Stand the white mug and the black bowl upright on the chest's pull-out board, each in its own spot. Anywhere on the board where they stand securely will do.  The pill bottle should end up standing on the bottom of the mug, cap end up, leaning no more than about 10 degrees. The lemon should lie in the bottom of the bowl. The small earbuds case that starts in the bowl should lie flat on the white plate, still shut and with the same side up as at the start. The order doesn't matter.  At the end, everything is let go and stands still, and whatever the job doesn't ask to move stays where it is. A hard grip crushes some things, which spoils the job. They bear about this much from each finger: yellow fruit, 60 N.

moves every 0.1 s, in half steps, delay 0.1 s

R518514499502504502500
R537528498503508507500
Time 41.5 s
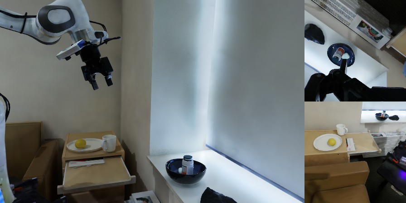C507 R455516455532595506424522561088e333461383

R559544498507512509493
R577554499508516512493
R581554500510516514495
R587552503510518514495
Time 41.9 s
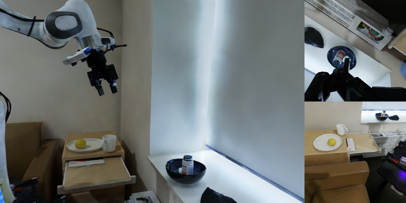C507 R461523453529596507426517565081e338458386

R591548503510518514495
R594548506510516514500
R574532507506512511500
R574534507506510511495
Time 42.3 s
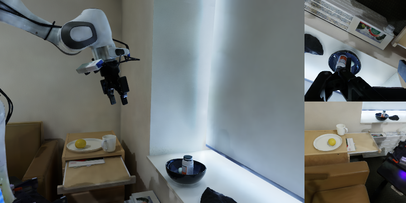C507 R471532453523597510432509572076e349453393

R580536508506510511495
R588542505508512512500
R573532502507508509500
R577536503507510509495
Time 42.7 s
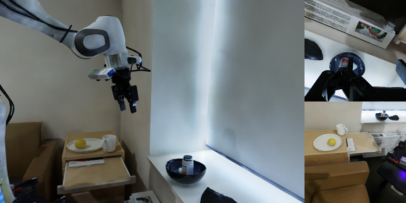C507 R480539453517598512436502577070e359450400

R583538504507510509495
R591544503508512510500
R577534501505508507500
R581538502503510507495
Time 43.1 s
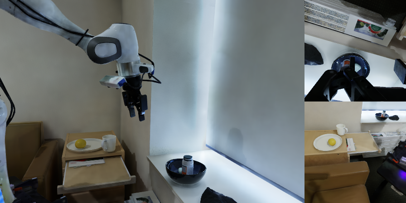C507 R488545453512598515441495581065e370448408

R585540502505510509495
R593546502507512509500
R579534499503508507500
R579538499503508509495
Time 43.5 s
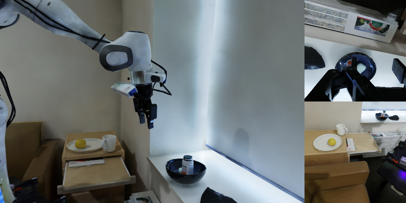C507 R498552453509598518447489584060e380449418

R583540502504510511495
R589546499506510513500
R572536494502508511500
R576540493502508511494
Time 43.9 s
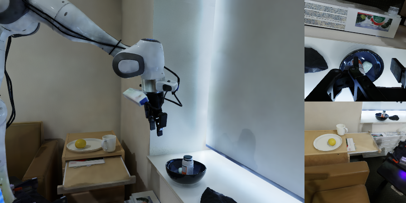C507 R507559453506598521453484587055e391453429

R580542498506508513494
R587546499508510514500
R573536500506506511500
R575542501506506511495
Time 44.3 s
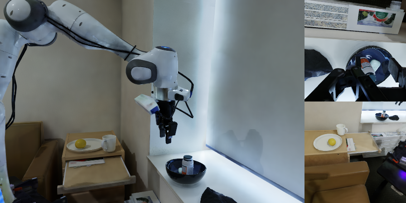C507 R516566452502597523460480589049e402460437

R578544505508508512495
R588548505510510514500
R572536504508508510500
R574542505508508510500
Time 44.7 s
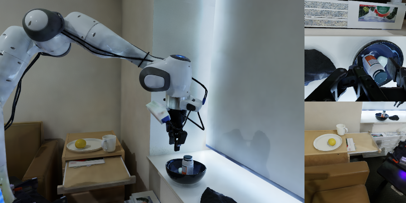C507 R525573451498597525465475591044e413468440

R578546509508510512500
R583552512510512512500
R569540510507510509500
R563542513507508509494
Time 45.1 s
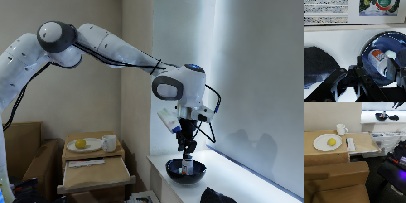C507 R534580451495596528471471591044e422478441

R556538518505506507494
R553534519507506505500
R550530519505504505500
R542524515505504505500
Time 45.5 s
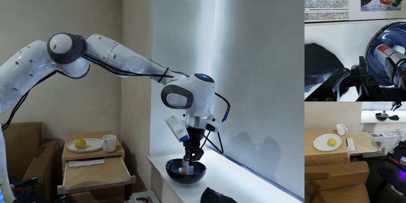C507 R540587452493595529474470592038e429487440

R536518512506504503500
R530514513506504503500
R524510512506502503500
R522508514506502503500
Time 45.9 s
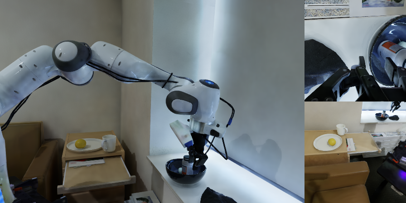C507 R543592453492595530475469592038e433493440

R522508514506502503500
R520508514506502503500
R518504511
R515498509
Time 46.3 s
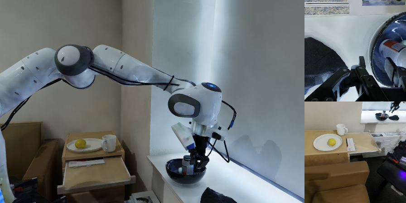C507 R545594454492595530475469592038e435496439

R513494508
R511490508504504501500
R509490508504504501500
R509490508506504501500
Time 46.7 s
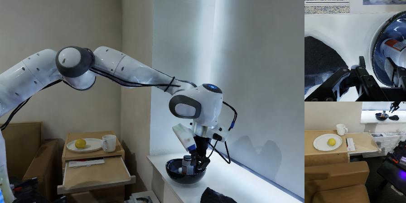C507 R546595454492595530475469592038e435497439

R507492507
R506496503
hold
hold
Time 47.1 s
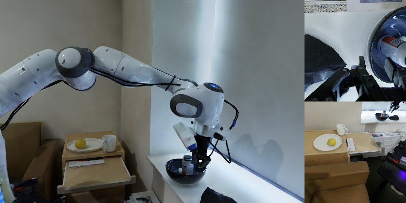C507 R547594455492594532476467591038e436498438

hold
hold
hold
hold
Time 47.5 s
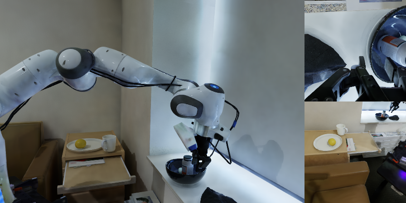C507 R547594455492594533477466591038e436499438

hold
R495516505
R494534511
R490558521
R490578525
R494576523
R495568517
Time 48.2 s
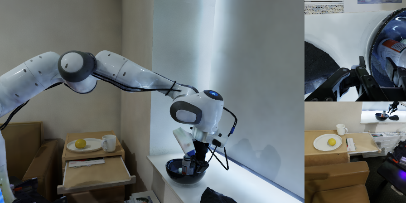C507 R545601458490594533477465591038e437501439

R496552513
R498542510
R501526504
R502514500
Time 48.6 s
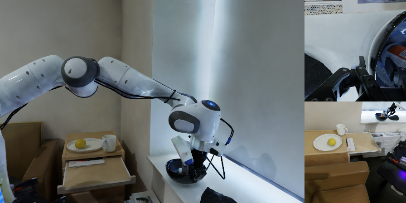C507 R544609461490594533477465591038e438505440

R502506498
R502502498
R502502498
hold
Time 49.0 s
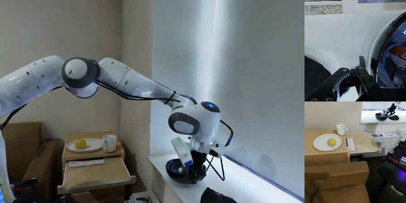C507 R544610461490594533477465591038e438505440

hold
R496502499
R494500497498498500462
R494498497500498500462
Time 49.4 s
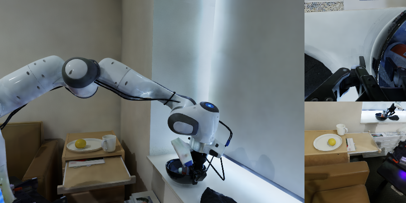C507 R545611461492594532477467591037e438505441

R494496497500498500465
R497494495500498500475
R496494497500500500484
R496492499500500500491
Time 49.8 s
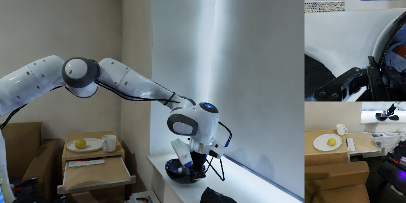C507 R545612461492594532476467591010e438505441

R498492500500500500491
R498492500500500502491
R498492500
R500492500
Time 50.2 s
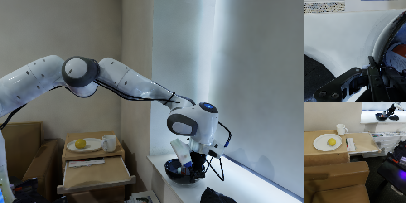C507 R545612461492594532477467591009e438505441

R500492500
R500492500
R498468502
R496444501
R473436518500496500491
R448436530500494500491
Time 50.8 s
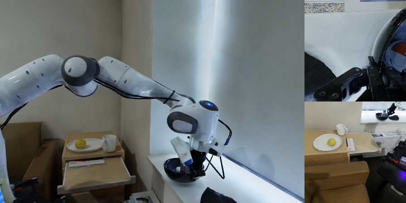C507 R545609461492594532476467591009e437503442

R437448536500494502491
R422466541500492502491
R416482542500492500491
R412494540498492498491
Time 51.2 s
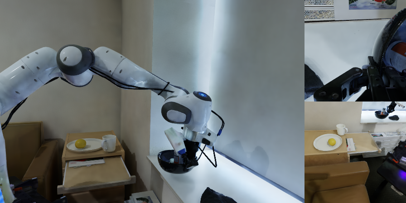C507 R536602467489594532474466590009e432494444

R432496529499494496491
R432494531499494496491
R429492532499492496491
R424490538499492496491
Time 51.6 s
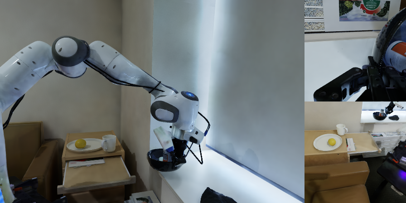C507 R525603473487594531471466589009e425486448

R440488532501492496491
R439486536501492496491
R437486538501492494491
R430486541501492494491
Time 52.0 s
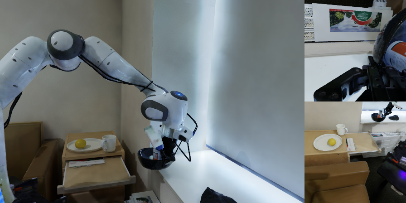C507 R514603479485594531467466588009e420480450

R446486533501494494491
R443488535501492494491
R441488536499492494491
R434490541499492494491
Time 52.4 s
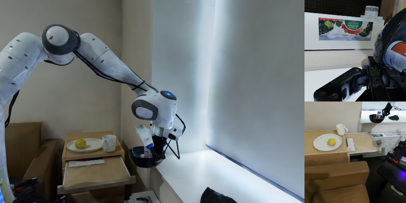C507 R503603485484594530464466587009e414475451

R449490534499492494491
R447492538501492494491
R447494539501492494491
R440496542501492494491
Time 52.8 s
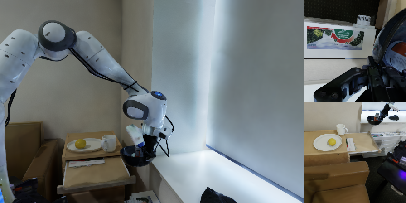C507 R492605491483594529460466585009e410471452

R455494535501494492491
R455496539501494492491
R452500542501494492491
R445504547503494494491
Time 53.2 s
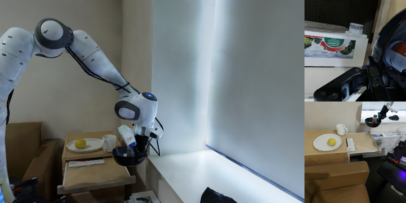C507 R482607496482594528456467584009e406469453

R461500540503496494491
R460504544503496494491
R459508548505498493491
R454512557505498493491
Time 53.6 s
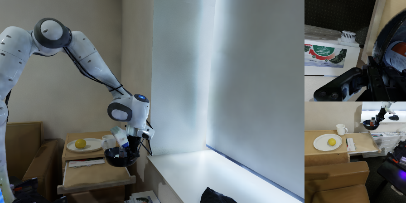C507 R472610501480595526452468582009e403468454

R465508549505498495491
R463512548505496495491
R463518550505498495491
R458526554505498493491
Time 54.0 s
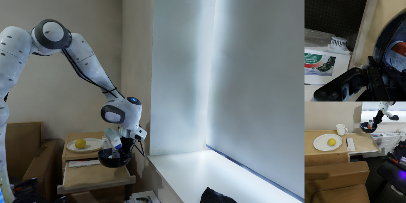C507 R462614507479595525449468580009e401468457

R472520546505498493491
R481534541505498495491
R494542535505500495491
R501548531505500495491
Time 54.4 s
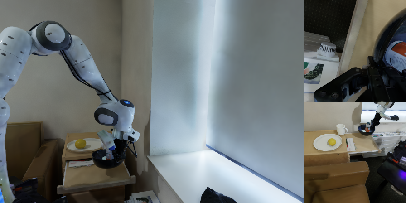C507 R454618512479594526447467578009e399469459

R505548527503502494491
R509542528503502494491
R516536527505502495491
R522528528505502495491
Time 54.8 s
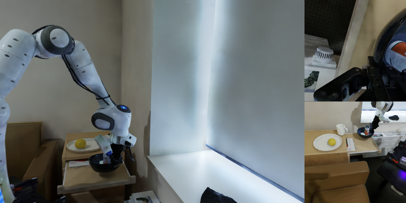C507 R450624513479595525446468578009e400471462

R525524529505504495491
R527524529505504495491
R529524529507504495491
R529524529507504495491
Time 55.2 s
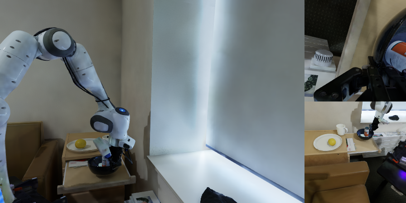C507 R449627514479595524446468578009e401473463

R530522527507504497491
R532516528505504497491
R532510528505504497491
R532506528505504495491
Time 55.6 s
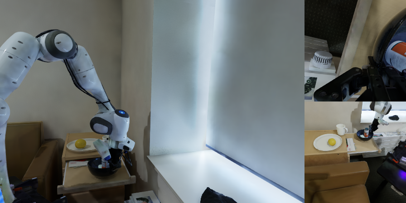C507 R448630514479595524446468578009e402475464

R530506525505504495491
R530506525505504497491
R525506523505504497491
R520506516
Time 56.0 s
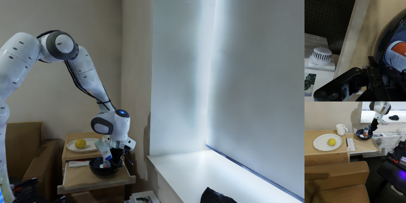C507 R450630516480595526446468578009e403475465

R511504506
hold
hold
R496498499
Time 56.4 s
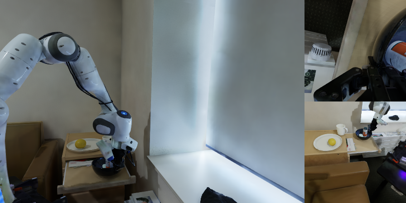C507 R453631517481594527447467578009e404477465

R496498499
R496498497500500500524
R496498497500500500524
R496498497500500500523
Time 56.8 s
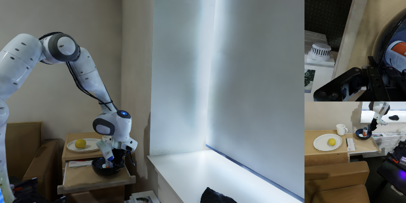C507 R453630518482594527447467578015e404477465

R495500493500498502513
R493504491
R493506491
R493506491
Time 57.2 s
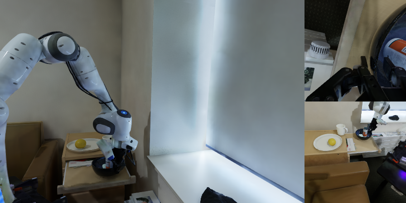C507 R453630518482594528447467578033e404477465

R492506490
R493506493
R495504495
hold
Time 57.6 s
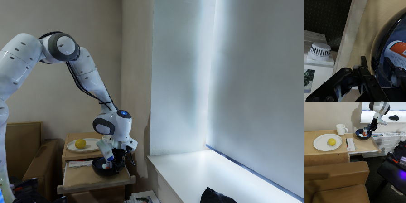C507 R452630517481594528447466578033e404476465

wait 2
R505480493
R510458488
R516428478
R519402471
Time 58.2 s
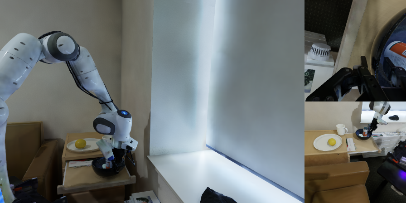C507 R453629517481594528446466577033e404475464

R515382470
R511372473496504499500
R495378507494504497500
R479388541491502494500
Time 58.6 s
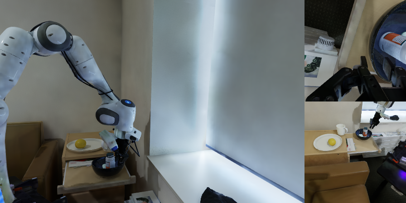C507 R457614514481594528445466576033e400468458

R465420571489500494500
R459448586489500494500
R464470589489500494500
R476480589489502494504
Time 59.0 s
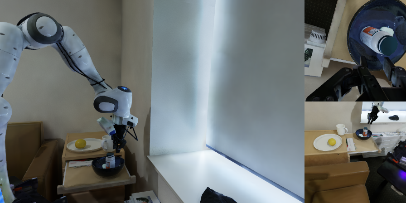C507 R452602524483595524443470576033e392463455

R486482591489502492505
R492486594489502492500
R491490598489502492500
R491492600487502494500
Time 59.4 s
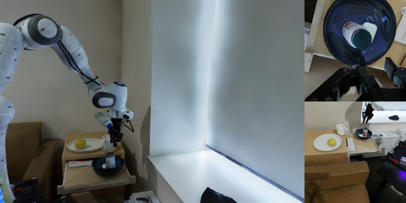C507 R447598536485597520441475576037e389463458

R491494602487500492500
R492494604487500492500
R492494604489500492500
R492494604489502492500
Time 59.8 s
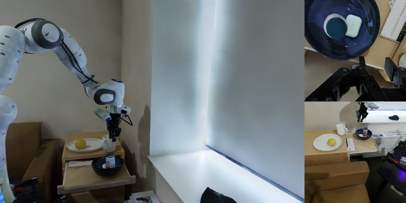C507 R443596550487598516439479576037e387466464

R492494606489502492505
R491494608488502490505
R491494608488500490500
R498498583492502490500
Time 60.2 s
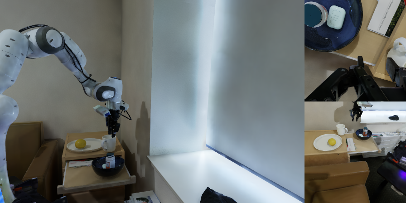C507 R439594563489599512437484576042e386471470

R499504577493502493500
R500508569493502493500
R501508567493502493500
R499506565493502493500
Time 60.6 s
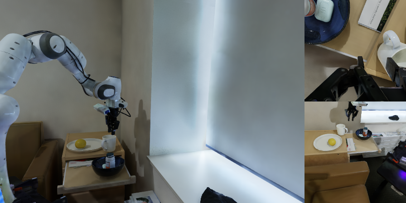C507 R437594572491599510436486576042e385476475

R498506559493502493500
R499508553495504493500
R502508547495504493500
R501510541497504493500
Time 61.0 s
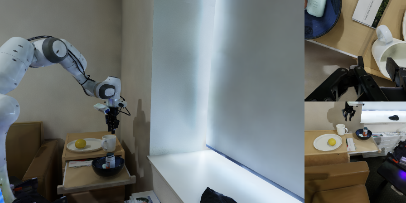C507 R436594578491599508436488576042e385480479

R501510539497502495500
R500510536497502495500
R498508536497502495500
R498506532497504495500
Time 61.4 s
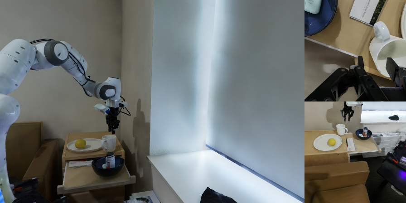C507 R436595581492599508436488576042e385482481

R497504528497504495500
R498504524497504495500
R499502520497504495500
R499502518497502493500
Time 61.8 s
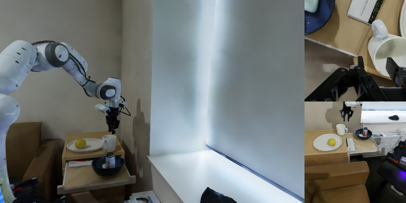C507 R436596582491599508436489576042e385484482

R499502518499502494500
R499502516
R500502510
R503502505
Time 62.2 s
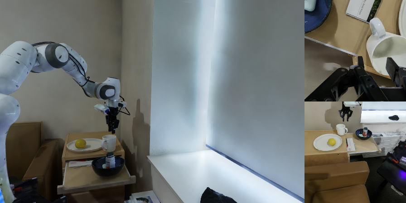C507 R435596584493600507436490576042e385485483

R504502501
R504500499
hold
hold
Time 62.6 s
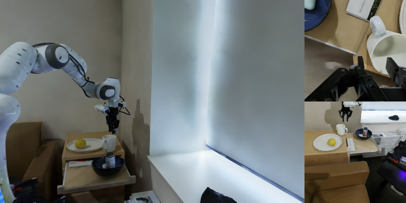C507 R436596585494600507436491577042e385486483

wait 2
R498516502
R497534506
R496556510500500502495
R495572515502500500495
R497570520
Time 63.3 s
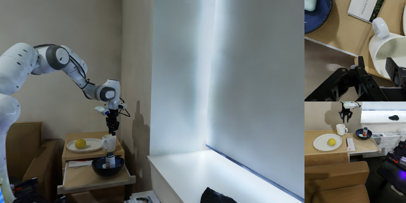C507 R436600584494600505436492577039e385487484

R496562522
R497550520
R497540520
R497524518506502503500
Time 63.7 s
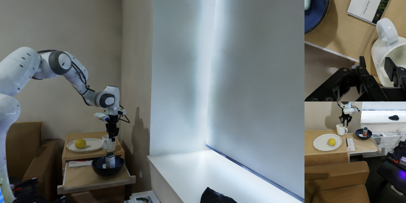C507 R435609584495600504436493576037e385492487

R497512516506502503500
R497504516506502503500
R498502514506502503500
R498502512506502503500
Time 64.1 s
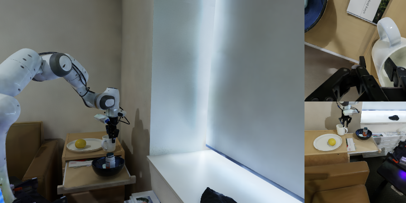C507 R435612585496600504436494576037e386494488

R498504512505502505500
R498504510506502503500
R499502508
R497502506504502503463
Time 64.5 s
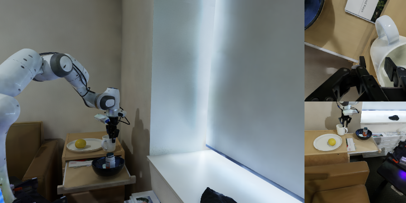C507 R435612586495600506436492576037e386494488

R495500503502502502463
R496500501500500502467
R498500500500500500476
R500500500500500500486
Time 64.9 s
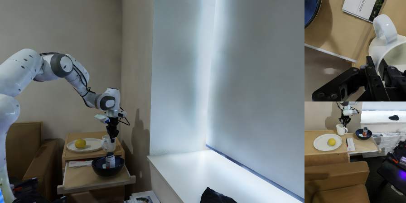C507 R435612587494600507437491577010e387495488

R500500498500500500495
R500500498500500500495
R500500498500500500495
hold
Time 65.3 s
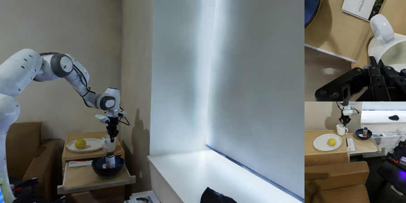C507 R435612587494600507437491577006e386494488

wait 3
R500478498
R500456498
R489428480
R476402461
R461412432
R445430405
R438452390
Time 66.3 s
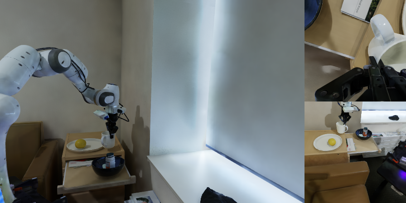C507 R433604585493599509437489577006e385488485

R437468384
R437474382
R439474382
R439472382
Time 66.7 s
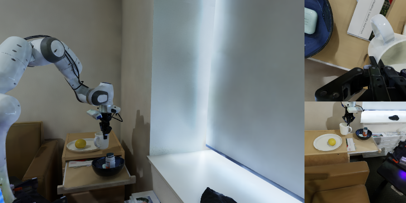C507 R425603573493599507438490578006e381477478

R441470384
R442468387
R445470385
R447472385
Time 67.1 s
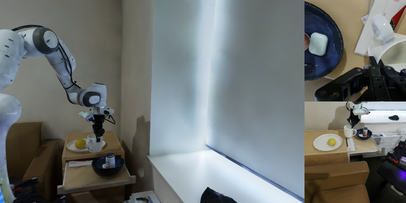C507 R417603560493599507438490578006e378469471

R449474386
R453476384
R455478385
R459480385501494496495
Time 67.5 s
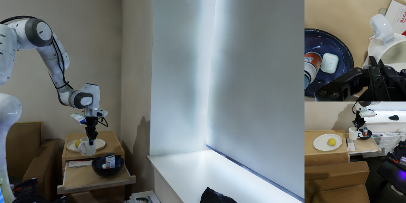C507 R411604547493600507438490578006e375463464

R464494388501494496495
R470506391503494496495
R473514400503494496495
R479526423502494498495
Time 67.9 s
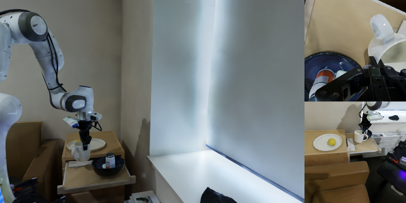C507 R407607532494600506438492578006e374459458

R481530448504494501495
R485530469504496501495
R491530482
R496526489
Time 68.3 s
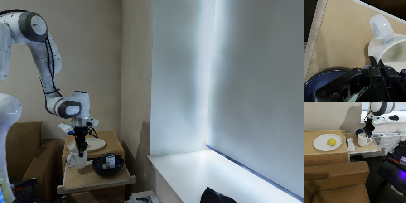C507 R405613524494600506438492578006e374459458

R497522493
R499518496
R500514498
R500512500
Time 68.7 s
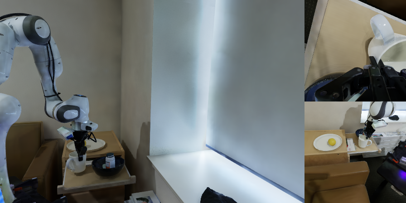C507 R404618523494600506438492578006e375461461

R500512502
R499512504
R501506506
R501500508
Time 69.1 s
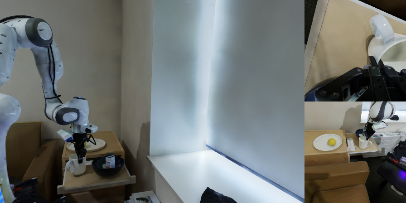C507 R404620522494600506438492578006e376462463

R501500506
R501500506
R501500506
R501500506
R499500504
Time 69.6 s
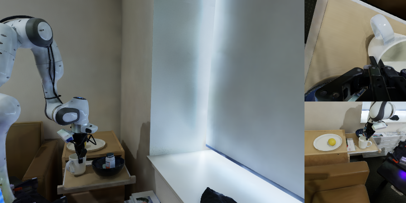C507 R404620523494600506438491578006e376462463

hold
hold
hold
hold
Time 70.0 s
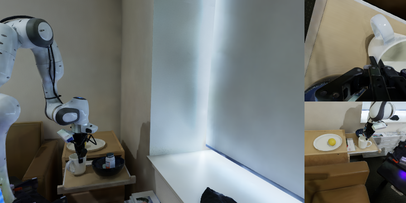C507 R404620523494600507437491577006e376462463

R500500500500500500530
R500500500500500500530
R500500500500500500527
R500500498500500500518
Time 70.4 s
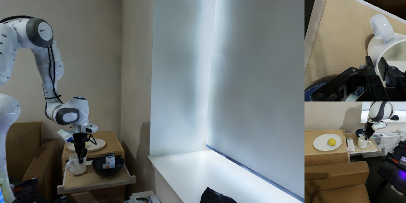C507 R404620523494600507437491577022e376462463

R501502496500500500509
hold
hold
hold
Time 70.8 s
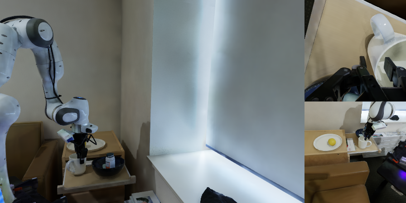C507 R404620523494600507437491577036e376462463

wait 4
R501474496
R501450494
R511416494
R518386489
R536392490494500501509
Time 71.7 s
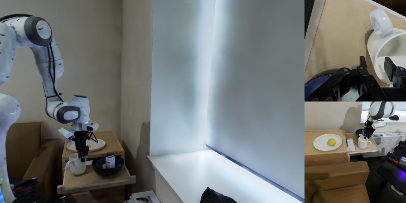C507 R407616525495600508436490576036e376461460

R555408489492502499509
R564432493492502499507
R575460501490502498509
R584478508488502498510
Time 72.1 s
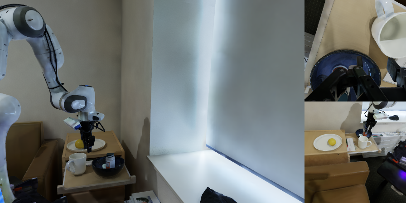C507 R415604525496600508436491576045e376456452

R593488512489502496509
R576498509489500496500
R574502509488498498508
R569504510488498498508
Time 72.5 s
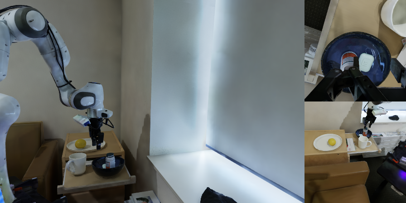C507 R426601527497600507437493577055e378457453

R567502510488498498506
R563500509489498496500
R554500505489498496500
R546500504490498498500
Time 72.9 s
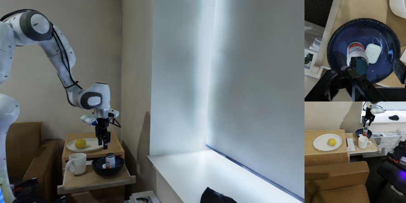C507 R435602529498600505437495578063e381460457

R538498501490496498500
R535498498490496498500
R533496498490498498500
R531496497490498498500
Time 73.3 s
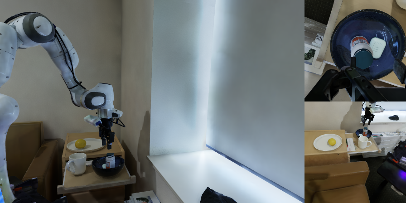C507 R439602530499600504437496578063e382461459

R531496497490498498500
R527496497492498499500
R521496494492498499500
R515496493492498499500
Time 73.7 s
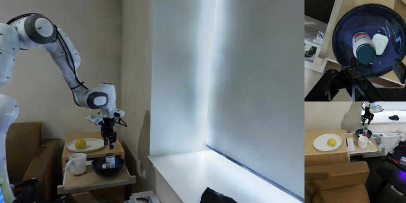C507 R442602531499600504437497578063e383462460

R512496492492498499500
R512494492492498499500
R512494492492498499500
R509494493492498499500
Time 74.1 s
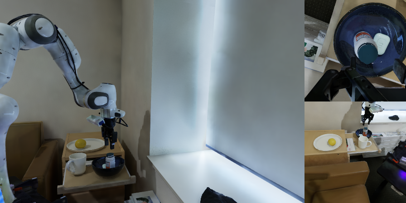C507 R443602531499600503437497577063e383462460

R505496497
hold
hold
R498502502
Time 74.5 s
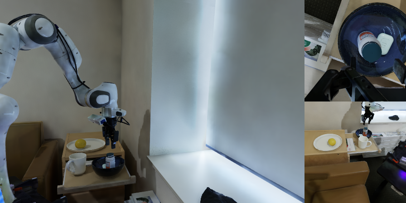C507 R444601530500600500436500576063e384462460

hold
hold
hold
hold
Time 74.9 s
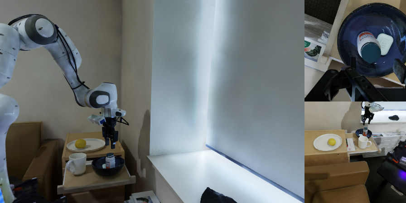C507 R444602530500600500436500577063e383463461

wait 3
R498520500
R498540498
R498556498
R498564502
R499562508
R498556510506500501500
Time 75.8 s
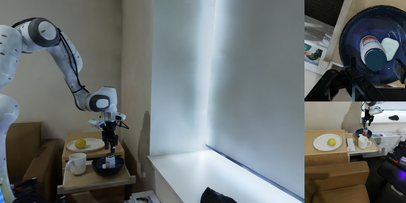C507 R443608528500600497436503577063e384465464

R500536512508502501500
R502520514508502501500
R502508514510502502500
R502504514510500502500
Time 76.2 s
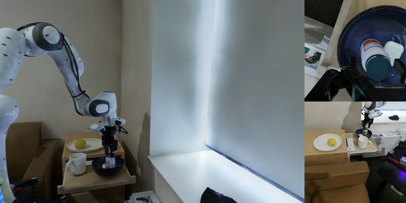C507 R443614528501600496436503577063e386468467

R500502512510500502500
R500504512508500503500
R499504508506500503500
R499504504
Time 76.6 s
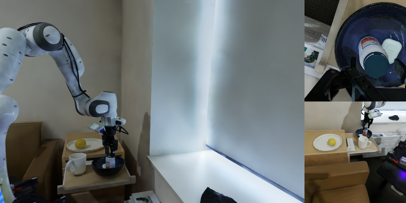C507 R443614529500600499437501577063e386468467

R500502502502498500460
R500502500502498500460
R498500500500500500460
R498500498500500500460
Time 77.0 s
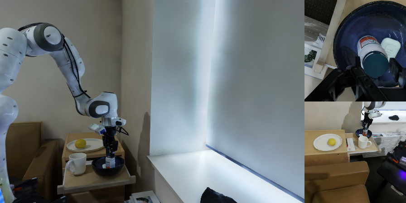C507 R443614530499600500436499577045e387468467

R498500498500500500460
R498500498500500500462
R498500498500500500462
R498500498500500500462
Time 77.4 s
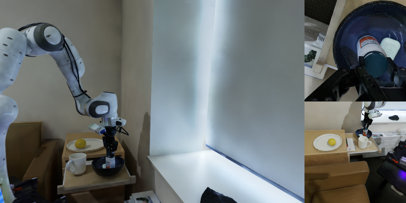C507 R443614530499600500436499577039e387468467

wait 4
R498478498
R498456498
R498418498
R499380496
R492350490
R486334487
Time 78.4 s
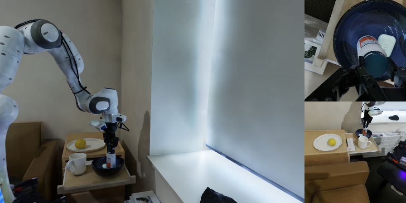C507 R444606531499600502436498577039e385465463

R456360484
R430394482494502499490
R419430478492504499490
R407462476492504499490
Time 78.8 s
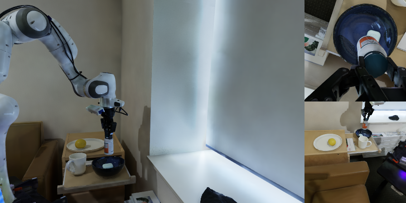C507 R439588533499600503435497576039e380457452

R404480477492504499490
R404488477494504499490
R404488481496502497490
R403486483
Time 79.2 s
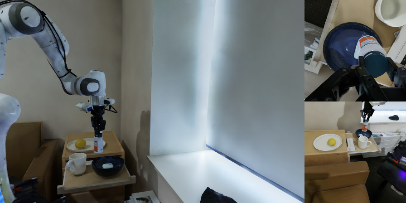C507 R425586532497600501435498576039e376454447

R407486486499504496490
R437484487499504494490
R445484489499504494490
R453484488499504494490
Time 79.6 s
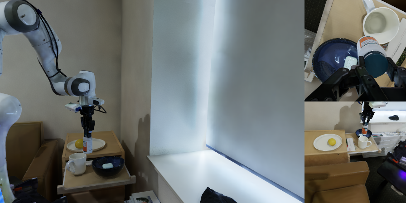C507 R411587532497600500435498576039e373453444

R455486490499504496490
R457486491
R465486492
R473486491501502494490
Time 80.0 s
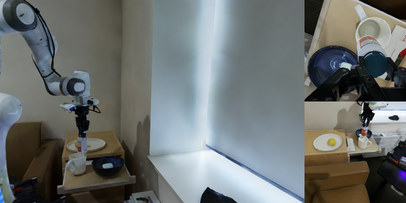C507 R404587532497600500436498576039e371452443

R479486492501502494490
R481486491501502494490
R481486491499504494490
R481486493499504494490
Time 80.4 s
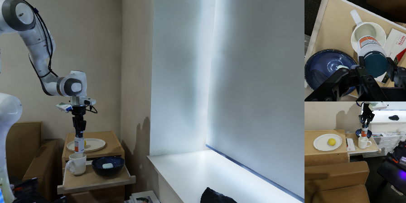C507 R400587532497600500435498576039e370452442

R483486493499502494490
R489486492
R495486491
R501486492
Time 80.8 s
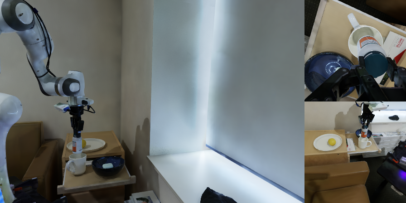C507 R398587532497600500435498576039e370451442

R503486492501504494490
R503486492501504494490
R501486492
R499490494
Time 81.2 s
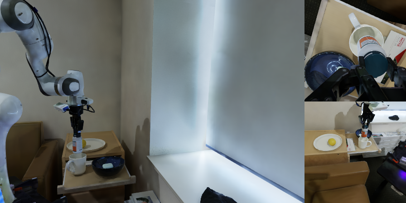C507 R398586532499600500436499577039e370451441

R501494496
hold
hold
R502504500
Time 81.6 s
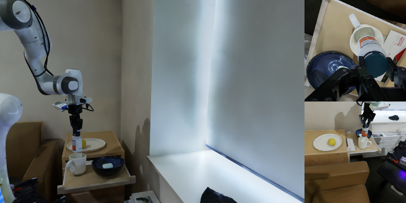C507 R397585531500600501436499577039e369450439

hold
hold
hold
hold
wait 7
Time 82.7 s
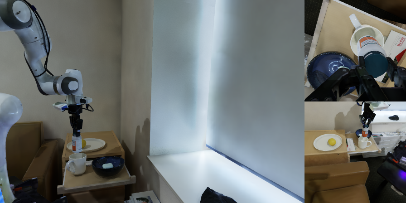C507 R397585531500600500436500577039e369451439

R501500504
R501498504
R501498504
R501518504
R501538504
R501566504
R500584502502500502490
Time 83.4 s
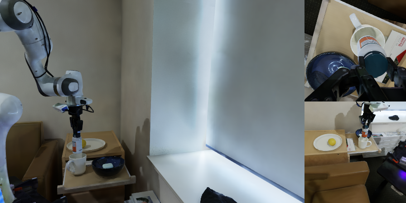C507 R398588531500600500436500577039e370451441

R496596499
R494596497504500503490
R492570497
R490560498503498505490
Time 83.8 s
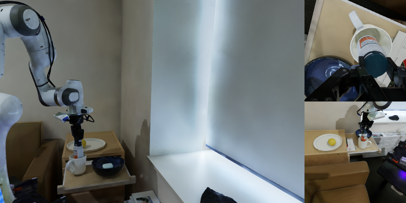C507 R399601531501600500437501578039e371455451

R488548498505498505490
R490542500505500505490
R492538499503500505490
R493528495
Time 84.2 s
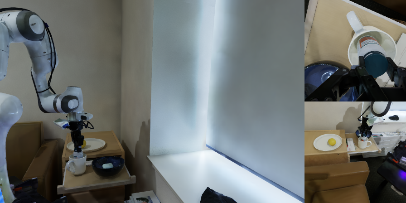C507 R398608532501600501437500577039e371458457

R494524497
R496520499
R496520499503500505490
R496520499503500505490
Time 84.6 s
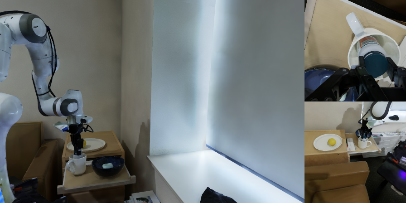C507 R398612531501600501437500577039e371460460

R496520501503500505490
R496518501
R496512501
R496508501
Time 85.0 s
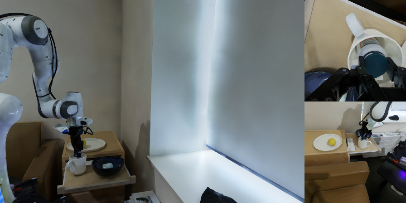C507 R398615531501600502437500577039e372461461

R495504503
R495500503
R497500504
R497500504
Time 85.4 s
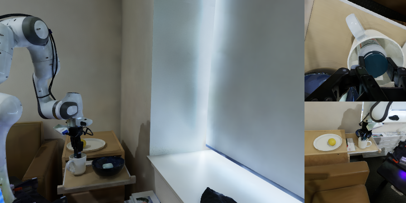C507 R398615531501600502437500577039e372461462

hold
hold
hold
hold
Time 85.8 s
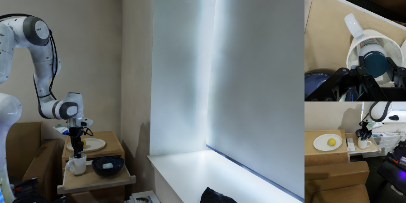C507 R398615531499600503437498577039e373461462

hold
hold
hold
R500500500500500500520
R500500500500500500520
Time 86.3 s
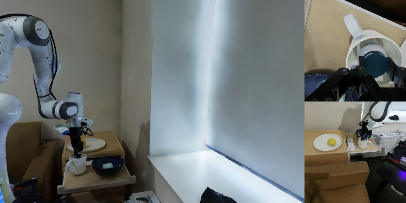C507 R397615531499600503437497577039e373461462

R500500500500500500520
R500500498500500500512
hold
hold
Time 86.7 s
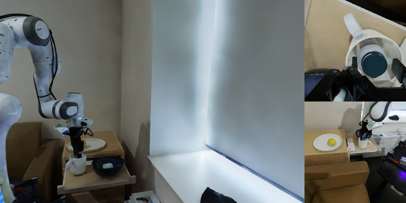C507 R398615531499600503437497577059e373461462

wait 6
R500480498
R498460498
R512434500502502500500
R523410498502506500500
R551424497502512502500
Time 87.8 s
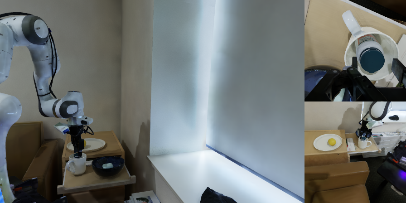C507 R398612533499600505437496578059e373460460

R574444496501518504500
R580470498501520506500
R587488501501522508500
R588498509503522509500
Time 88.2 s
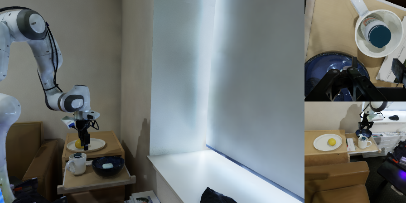C507 R409604533499600508444493583059e375457455

R585504513503522509500
R584516517501520506500
R584524521501520508500
R579528522501518508500
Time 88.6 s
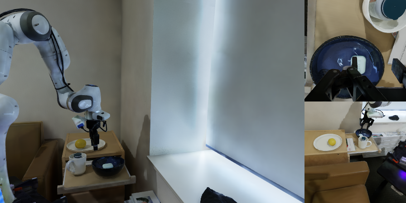C507 R423604533497599512455488588059e379459456

R567536522501514508500
R551540521499508506500
R535542520499506506500
R525538519499504504500
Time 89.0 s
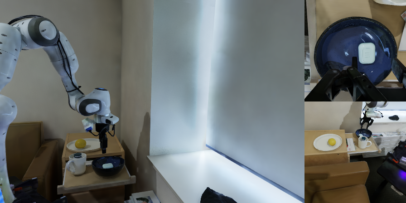C507 R433609534496599513462486591059e385463461

R519530518
R515524517
R513520517
R511518516
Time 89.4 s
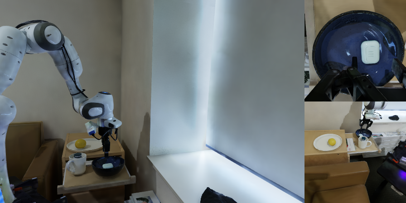C507 R436614535495599513463486592059e388467464

R512520514
R512520514
R510518514
R508512514
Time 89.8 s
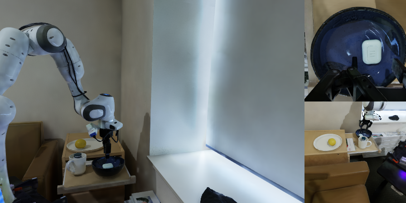C507 R437616535495599513463486592059e389469466

R506506513
R504502513
R504500513
R502502511
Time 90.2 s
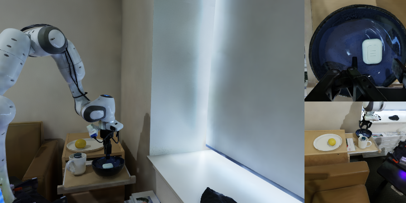C507 R438617536495599513463486592059e390470467

R501502506
hold
hold
hold
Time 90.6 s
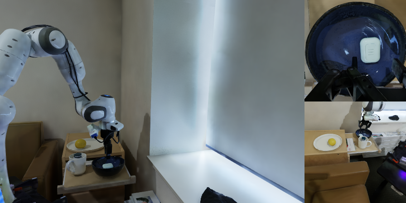C507 R438618537495599513463486592059e390470467

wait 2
R500510502500494500500
R499522504500486500500
R498550510500482500500
R500576512500480498500
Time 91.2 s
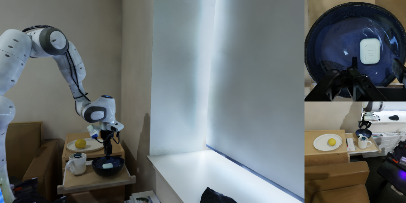C507 R438619537494599513460486591059e391471468

R502564511500486498500
R502564511500492498500
R504556513
R502548513
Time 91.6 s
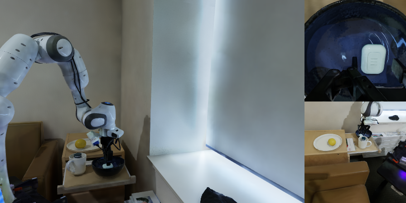C507 R437629538494599512454486588059e395477472

R502546513
R503530509
R505518507
R505506505
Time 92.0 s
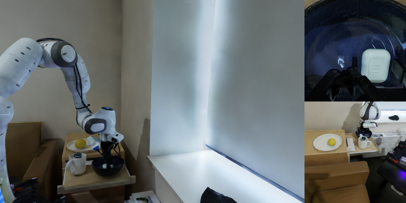C507 R437635539494599512454486588059e397481475

R504500503
R502498502
hold
hold
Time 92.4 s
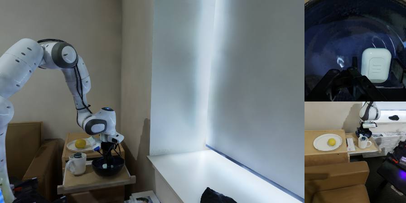C507 R437635540494599513454486588059e397482475

hold
R500500500500500500460
R500500498500500500460
R500500498500500500460
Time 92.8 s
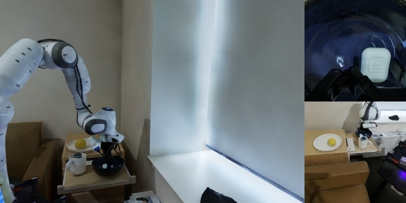C507 R437635540494599513454486587051e397482475

R500500498500500500460
R500500498500500500460
R500500500500500500460
R500500500500500500460
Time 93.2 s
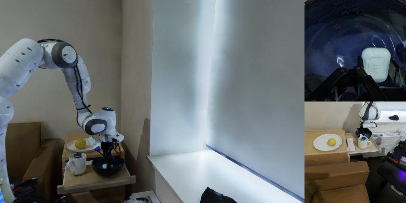C507 R437635540494599513454486587043e397482475

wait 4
R500476500
R500454500
R498412500
R496376497
R478356510
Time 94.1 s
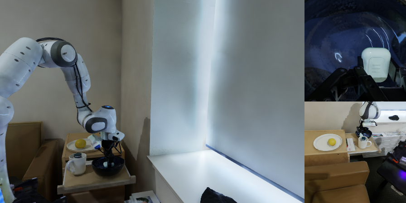C507 R438631542495599515453485587043e396480474

R461350524492500501490
R445386539490502500490
R437424548490502498490
R442458555488502498490
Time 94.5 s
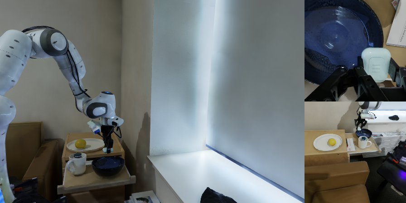C507 R434612550494599516453483586043e389471469

R466480535488502498490
R475488540489504496490
R477492549489504496490
R471492564489504496490
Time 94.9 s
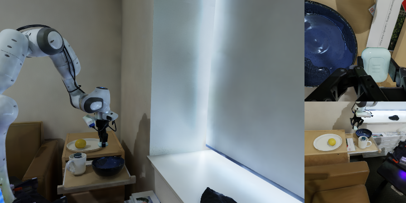C507 R426608558494599514452484586043e384470470

R479496551490502496490
R476496557489502494490
R478496559489504494490
R472494570489504494490
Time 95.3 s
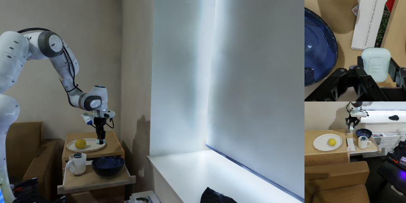C507 R420607567494599514452485587043e382473474

R481494553489504494490
R480496555489504494490
R479494561489504492490
R476492571489504492490
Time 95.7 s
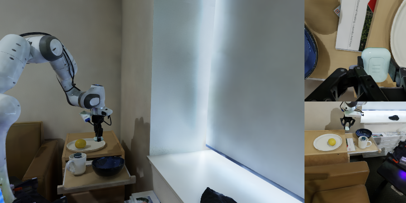C507 R414606577494599512452486587043e379477478

R483494554489502492490
R480496557489502492490
R479496563489504492490
R475492575490504490490
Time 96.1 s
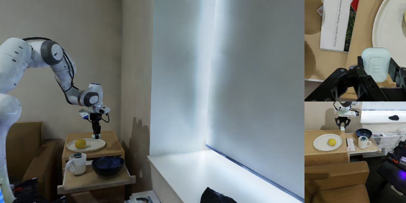C507 R409605585495599511452487587043e377480482

R484494558490504490490
R483498562490504490490
R481502566490504490490
R477502575490504488490
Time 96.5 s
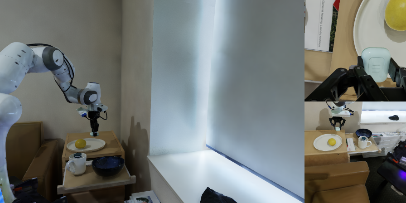C507 R403604596495599510452489587043e375487487

R486502558490504488490
R489528551492504488490
R494552546492504488490
R494568544492504488490
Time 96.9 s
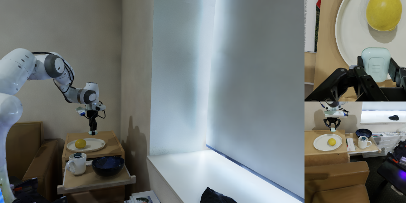C507 R398605605495599509452490587043e374496491

R498576536492504488490
R501574527492504488490
R505562517494504489490
R508548512494502489490
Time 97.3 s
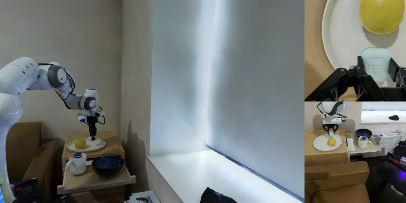C507 R396617609496600508452491587043e374507495

R508534512494502489490
R508524510496504489490
R509518508495504491490
R507516505495504491490
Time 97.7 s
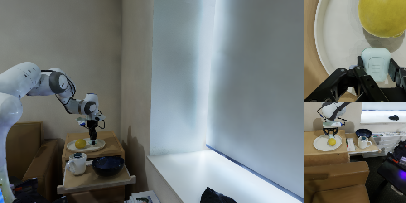C507 R396624610496600507452492587043e374513497

R507514505495502491490
R508514503495502491490
R508514503495504491490
R510510504495504491490
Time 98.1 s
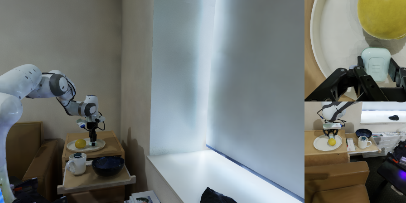C507 R396627611496600507452492587043e374516498

R510504504495504491490
R510500502495502491490
R510496500495502491490
R508496499495502491490
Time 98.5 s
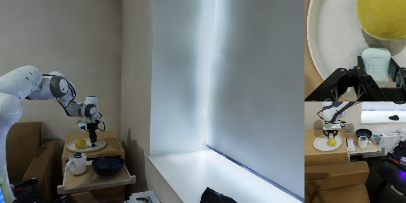C507 R396628611496600507452492587043e374518498

R509496497495502491490
R507498497495502493490
R502498498497502495490
hold
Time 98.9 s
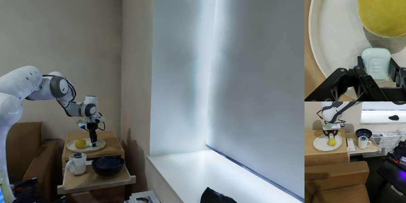C507 R397628611499600506453494588043e374518498

hold
hold
hold
hold
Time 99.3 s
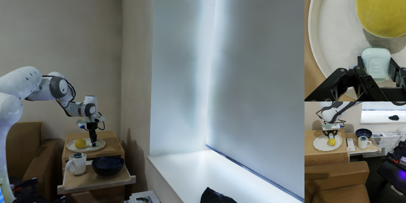C507 R397627611500600505453495588043e374519498

hold
R500500498500500500515
R500500498500500500515
R500500498500500500515
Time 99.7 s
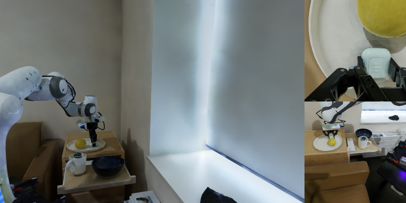C507 R397627611500600505453495588046e374519498

R498500498500500500508
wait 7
R500476498
R500450498
R498412498500500500506
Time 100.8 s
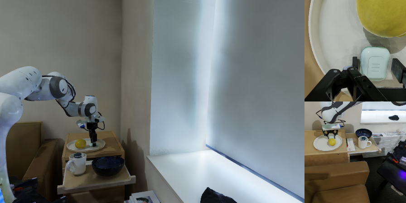C507 R397627611501600506453495588058e373518498

R495380493498500502506
R470370473494500501514
R447372454491500503509
R429412441491500503517
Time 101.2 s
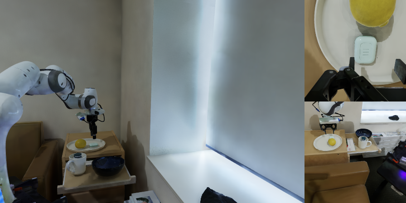C507 R396612613500600507453494588070e372510496

R426448436490500500510
R436478436490500500508
R451492443492500501500
R465494453
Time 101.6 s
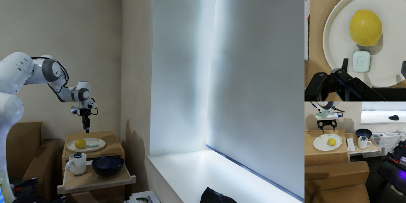C507 R385604607500600503453497588084e368499493

R476492463498500500505
R480490472500500500505
R481490479500500500505
R481490482
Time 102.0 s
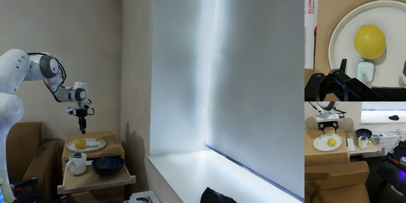C507 R381604603499600500453500588088e366495492

R480490484
R480490486
R484490487
R490490490
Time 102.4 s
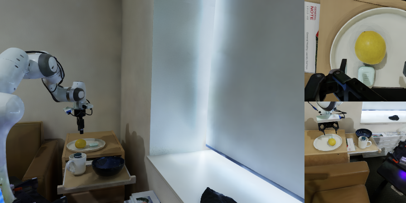C507 R378604601499600499454500589088e365493491

R495492493
R499492496
R498492498
R496492497
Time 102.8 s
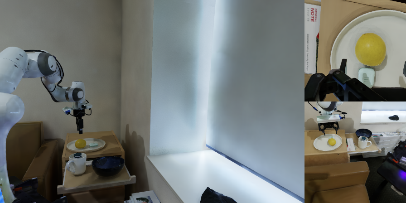C507 R377604600499600500453500589088e364492490

R496494497
R496496497
hold
hold
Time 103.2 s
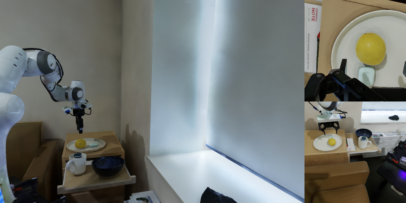C507 R377602600500600501453499588088e364490490

R498502502
R497502504
R499502504
hold
hold
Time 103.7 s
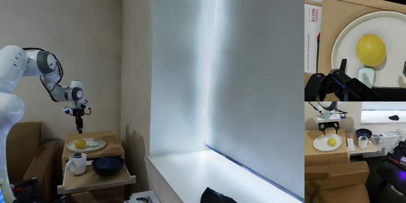C507 R377603599499600500453499588088e364490489

hold
hold
hold
hold
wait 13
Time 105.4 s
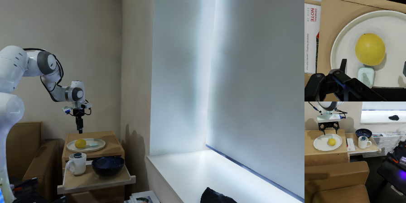C507 R377603600499600501453499588088e364491490

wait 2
R500522500
R500544500
R501572504
R501590508
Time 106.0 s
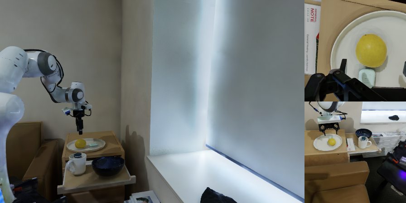C507 R377606600499600500453500588088e364492491

R502580511
R502572513
R502562514
R500552514
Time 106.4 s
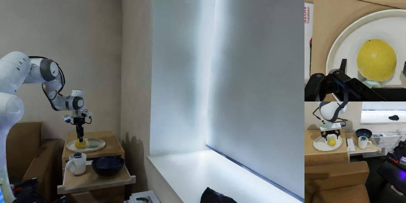C507 R378618599500600499453501588088e365499494

R498546512
R498530510
R498514510
R499502508
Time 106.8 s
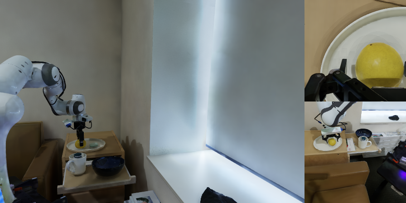C507 R378625600500600499453501588088e365504495

R497498508
R497498506
R497500504
hold
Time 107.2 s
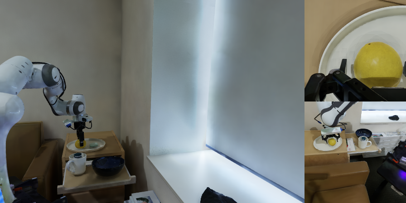C507 R378625601500600500453500588088e365504496

hold
R498500500500500500460
R498500500500500500460
R498500500500500500460
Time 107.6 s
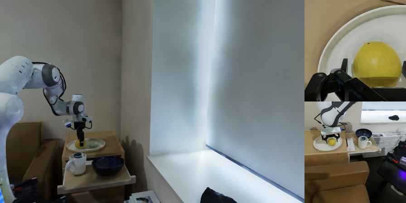C507 R378625601500600500453500588081e365504496

R498500500500500500460
R498502498500500500460
R498502498498500500460
R498502498498500500460
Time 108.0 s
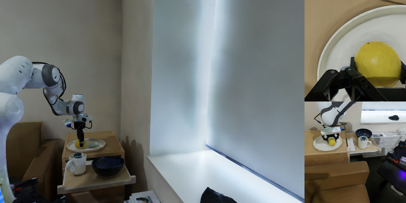C507 R378625601500600501453499588064e365504496

R498502498498500500460
R498502498
R498502498
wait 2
R498478498
R498454498
R511420484
R523386472
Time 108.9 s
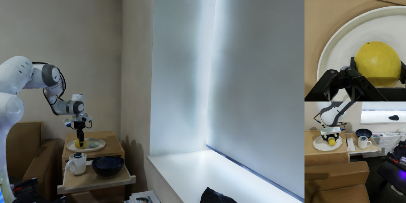C507 R377624602500600500453500588064e365504495

R546392445
R561412419
R570440398
R554462412
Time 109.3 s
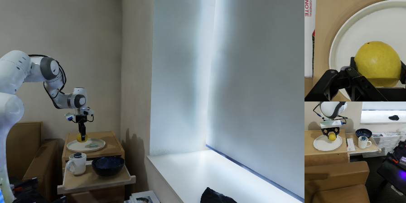C507 R383613599500600500454500589064e366496492

R551472413
R551476415
R558476409504494501490
R545472425504496501490
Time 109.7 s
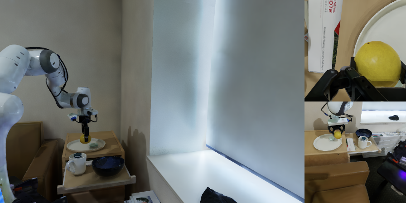C507 R391613589500600498455501589064e369489488

R548470421
R551468417504496501490
R556470410504494501490
R544470424504494501490
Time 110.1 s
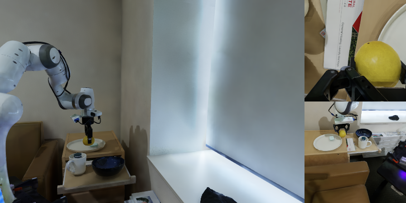C507 R399613581500600498455502589064e372484485

R546470423504496501490
R548472419504496501490
R554472412504496501490
R541472426506496501490
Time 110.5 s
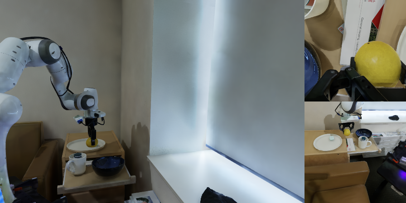C507 R407612572500600498455502589064e375479481

R544472424506496501490
R546472421506494501490
R551472413506494501490
R539472428506496501490
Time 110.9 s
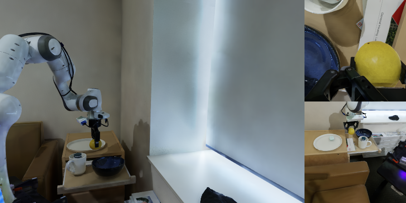C507 R415612563500600498454502589064e378476478

R541472426506496501490
R542472422506496501490
R549474415506496501490
R539474430506496501490
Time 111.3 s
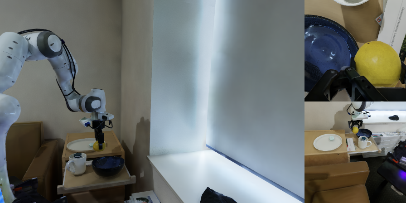C507 R423612554500600498454502589064e381473474

R541474428506496501490
R541476426506496501490
R549480417506496501490
R536480431506496501490
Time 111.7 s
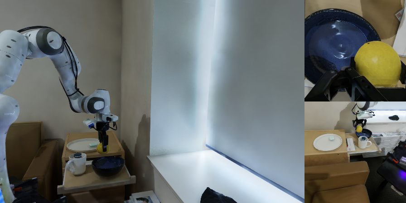C507 R431612546500600498454502589064e384471471

R531502438506496501490
R524522445506496499490
R523542447506496499490
R518558456504496499490
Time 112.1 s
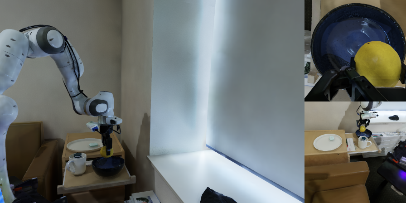C507 R437615538499600498455501589064e387471469

R511562469504496501490
R505556485506496501490
R501546494506496499490
R502532498506496499490
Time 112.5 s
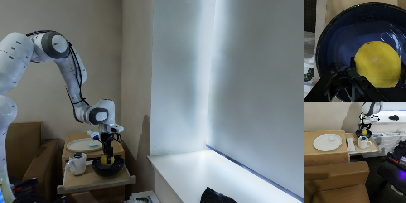C507 R439624533499600497455502589064e390474472

R504522501506496499490
R506514503506496499490
R508510503506496499490
R508510503506496501490
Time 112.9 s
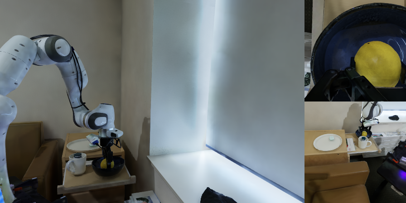C507 R439631532500600498455502589064e392478475

R508510503506496501490
R508510503506496499490
R507506505506496499490
R505500505506496499490
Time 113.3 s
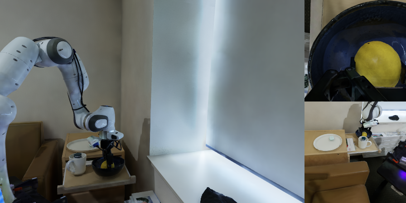C507 R439633531499600498454502589064e393480476

R503494505506496499490
R503492505506496499490
R503492505506496499490
R503492505506496499490
R504494503
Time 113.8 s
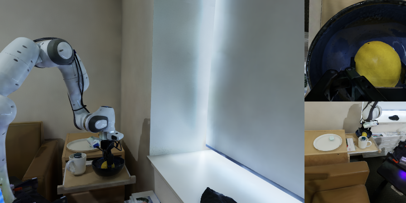C507 R440634532500600499454501589064e393480476

R500494498
R499496496
R497496493
R495496495
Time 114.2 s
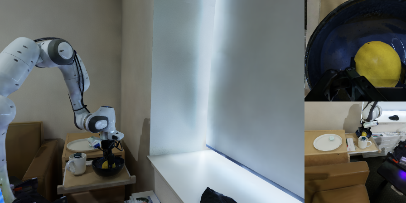C507 R441634533500600500453500588064e394480476

R495496495
R497494495
R496494497
R498494498
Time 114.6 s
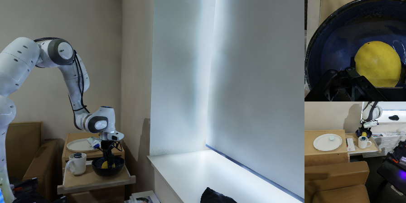C507 R440634532500600500453500588064e394480475

R498494498
R498494498
R498494498
R500496500
hold
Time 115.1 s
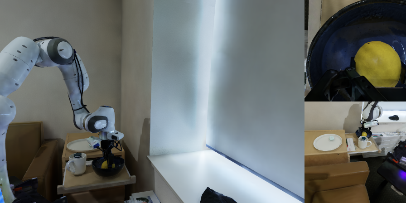C507 R440633532500600501453499588064e394480475

R500500500500500502518
R500502500498500502518
R500502500498500502518
R500502500498500502511
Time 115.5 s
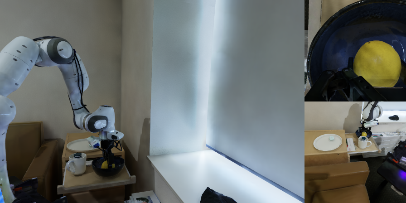C507 R440633532500600501453499588074e393479475

hold
hold
hold
hold
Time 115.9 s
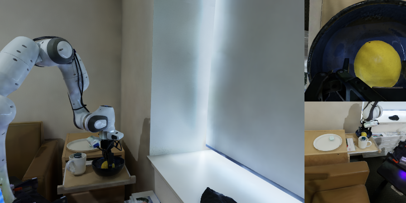C507 R440633532499600500453500588082e393479475

R504502503
R504502503
R504502503
R504502501
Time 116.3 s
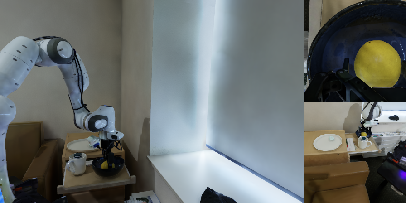C507 R440633532499600500453500588082e393479475

R502482500
R502462498
R502426498
R501394496
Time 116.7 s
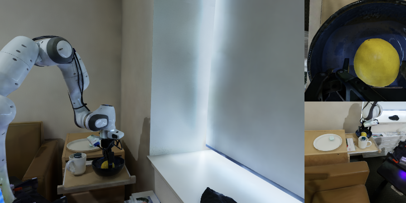C507 R440631533499600500453499588082e393478474

R497370493500500498506
R494358489500500498505
R489370482498500498505
R486388477
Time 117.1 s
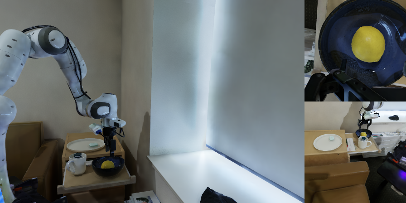C507 R442613535498600501453498588087e389470467

R486430475
R488466476
R490492478497500495500
R491504480497500495500
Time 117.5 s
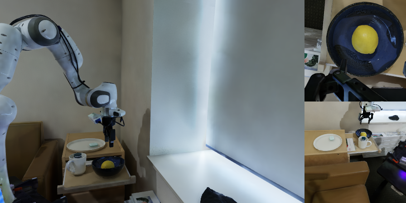C507 R441601534497600502453497588088e386463460

R494504485497502495500
R496502487497502493500
R497498491
R499498496
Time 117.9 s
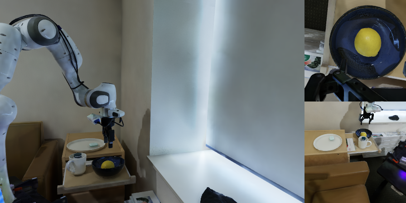C507 R440602533498600500453499588088e385463460

hold
hold
hold
hold
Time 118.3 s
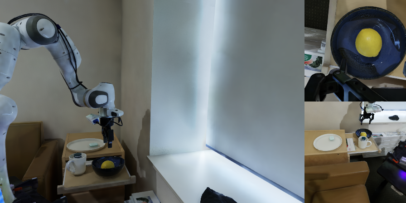C507 R440602532500600500453500588088e385462459

hold
hold
hold
hold
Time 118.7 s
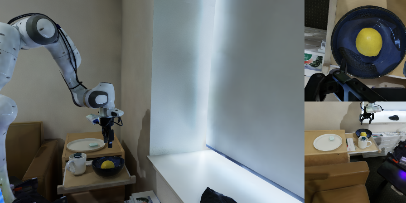C507 R440602532500600500453500588088e385462459

hold
hold
hold
hold
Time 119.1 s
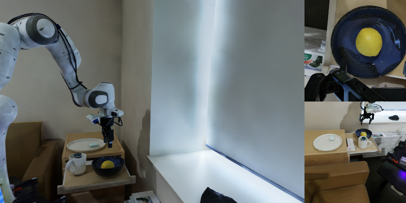C507 R440602532500600500453500588088e385462459

hold
hold
hold
hold
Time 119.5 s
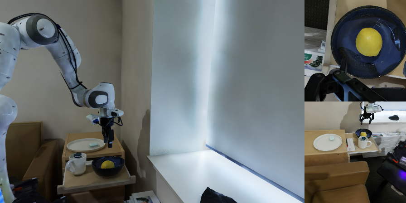C507 R440602532500600500453500588088e385462459

hold
hold
hold
hold
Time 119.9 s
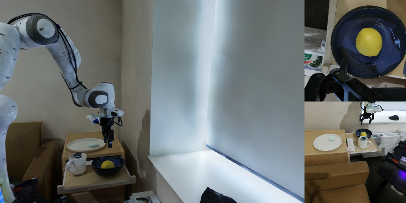C507 R440602532500600500453500588088e385462459

done
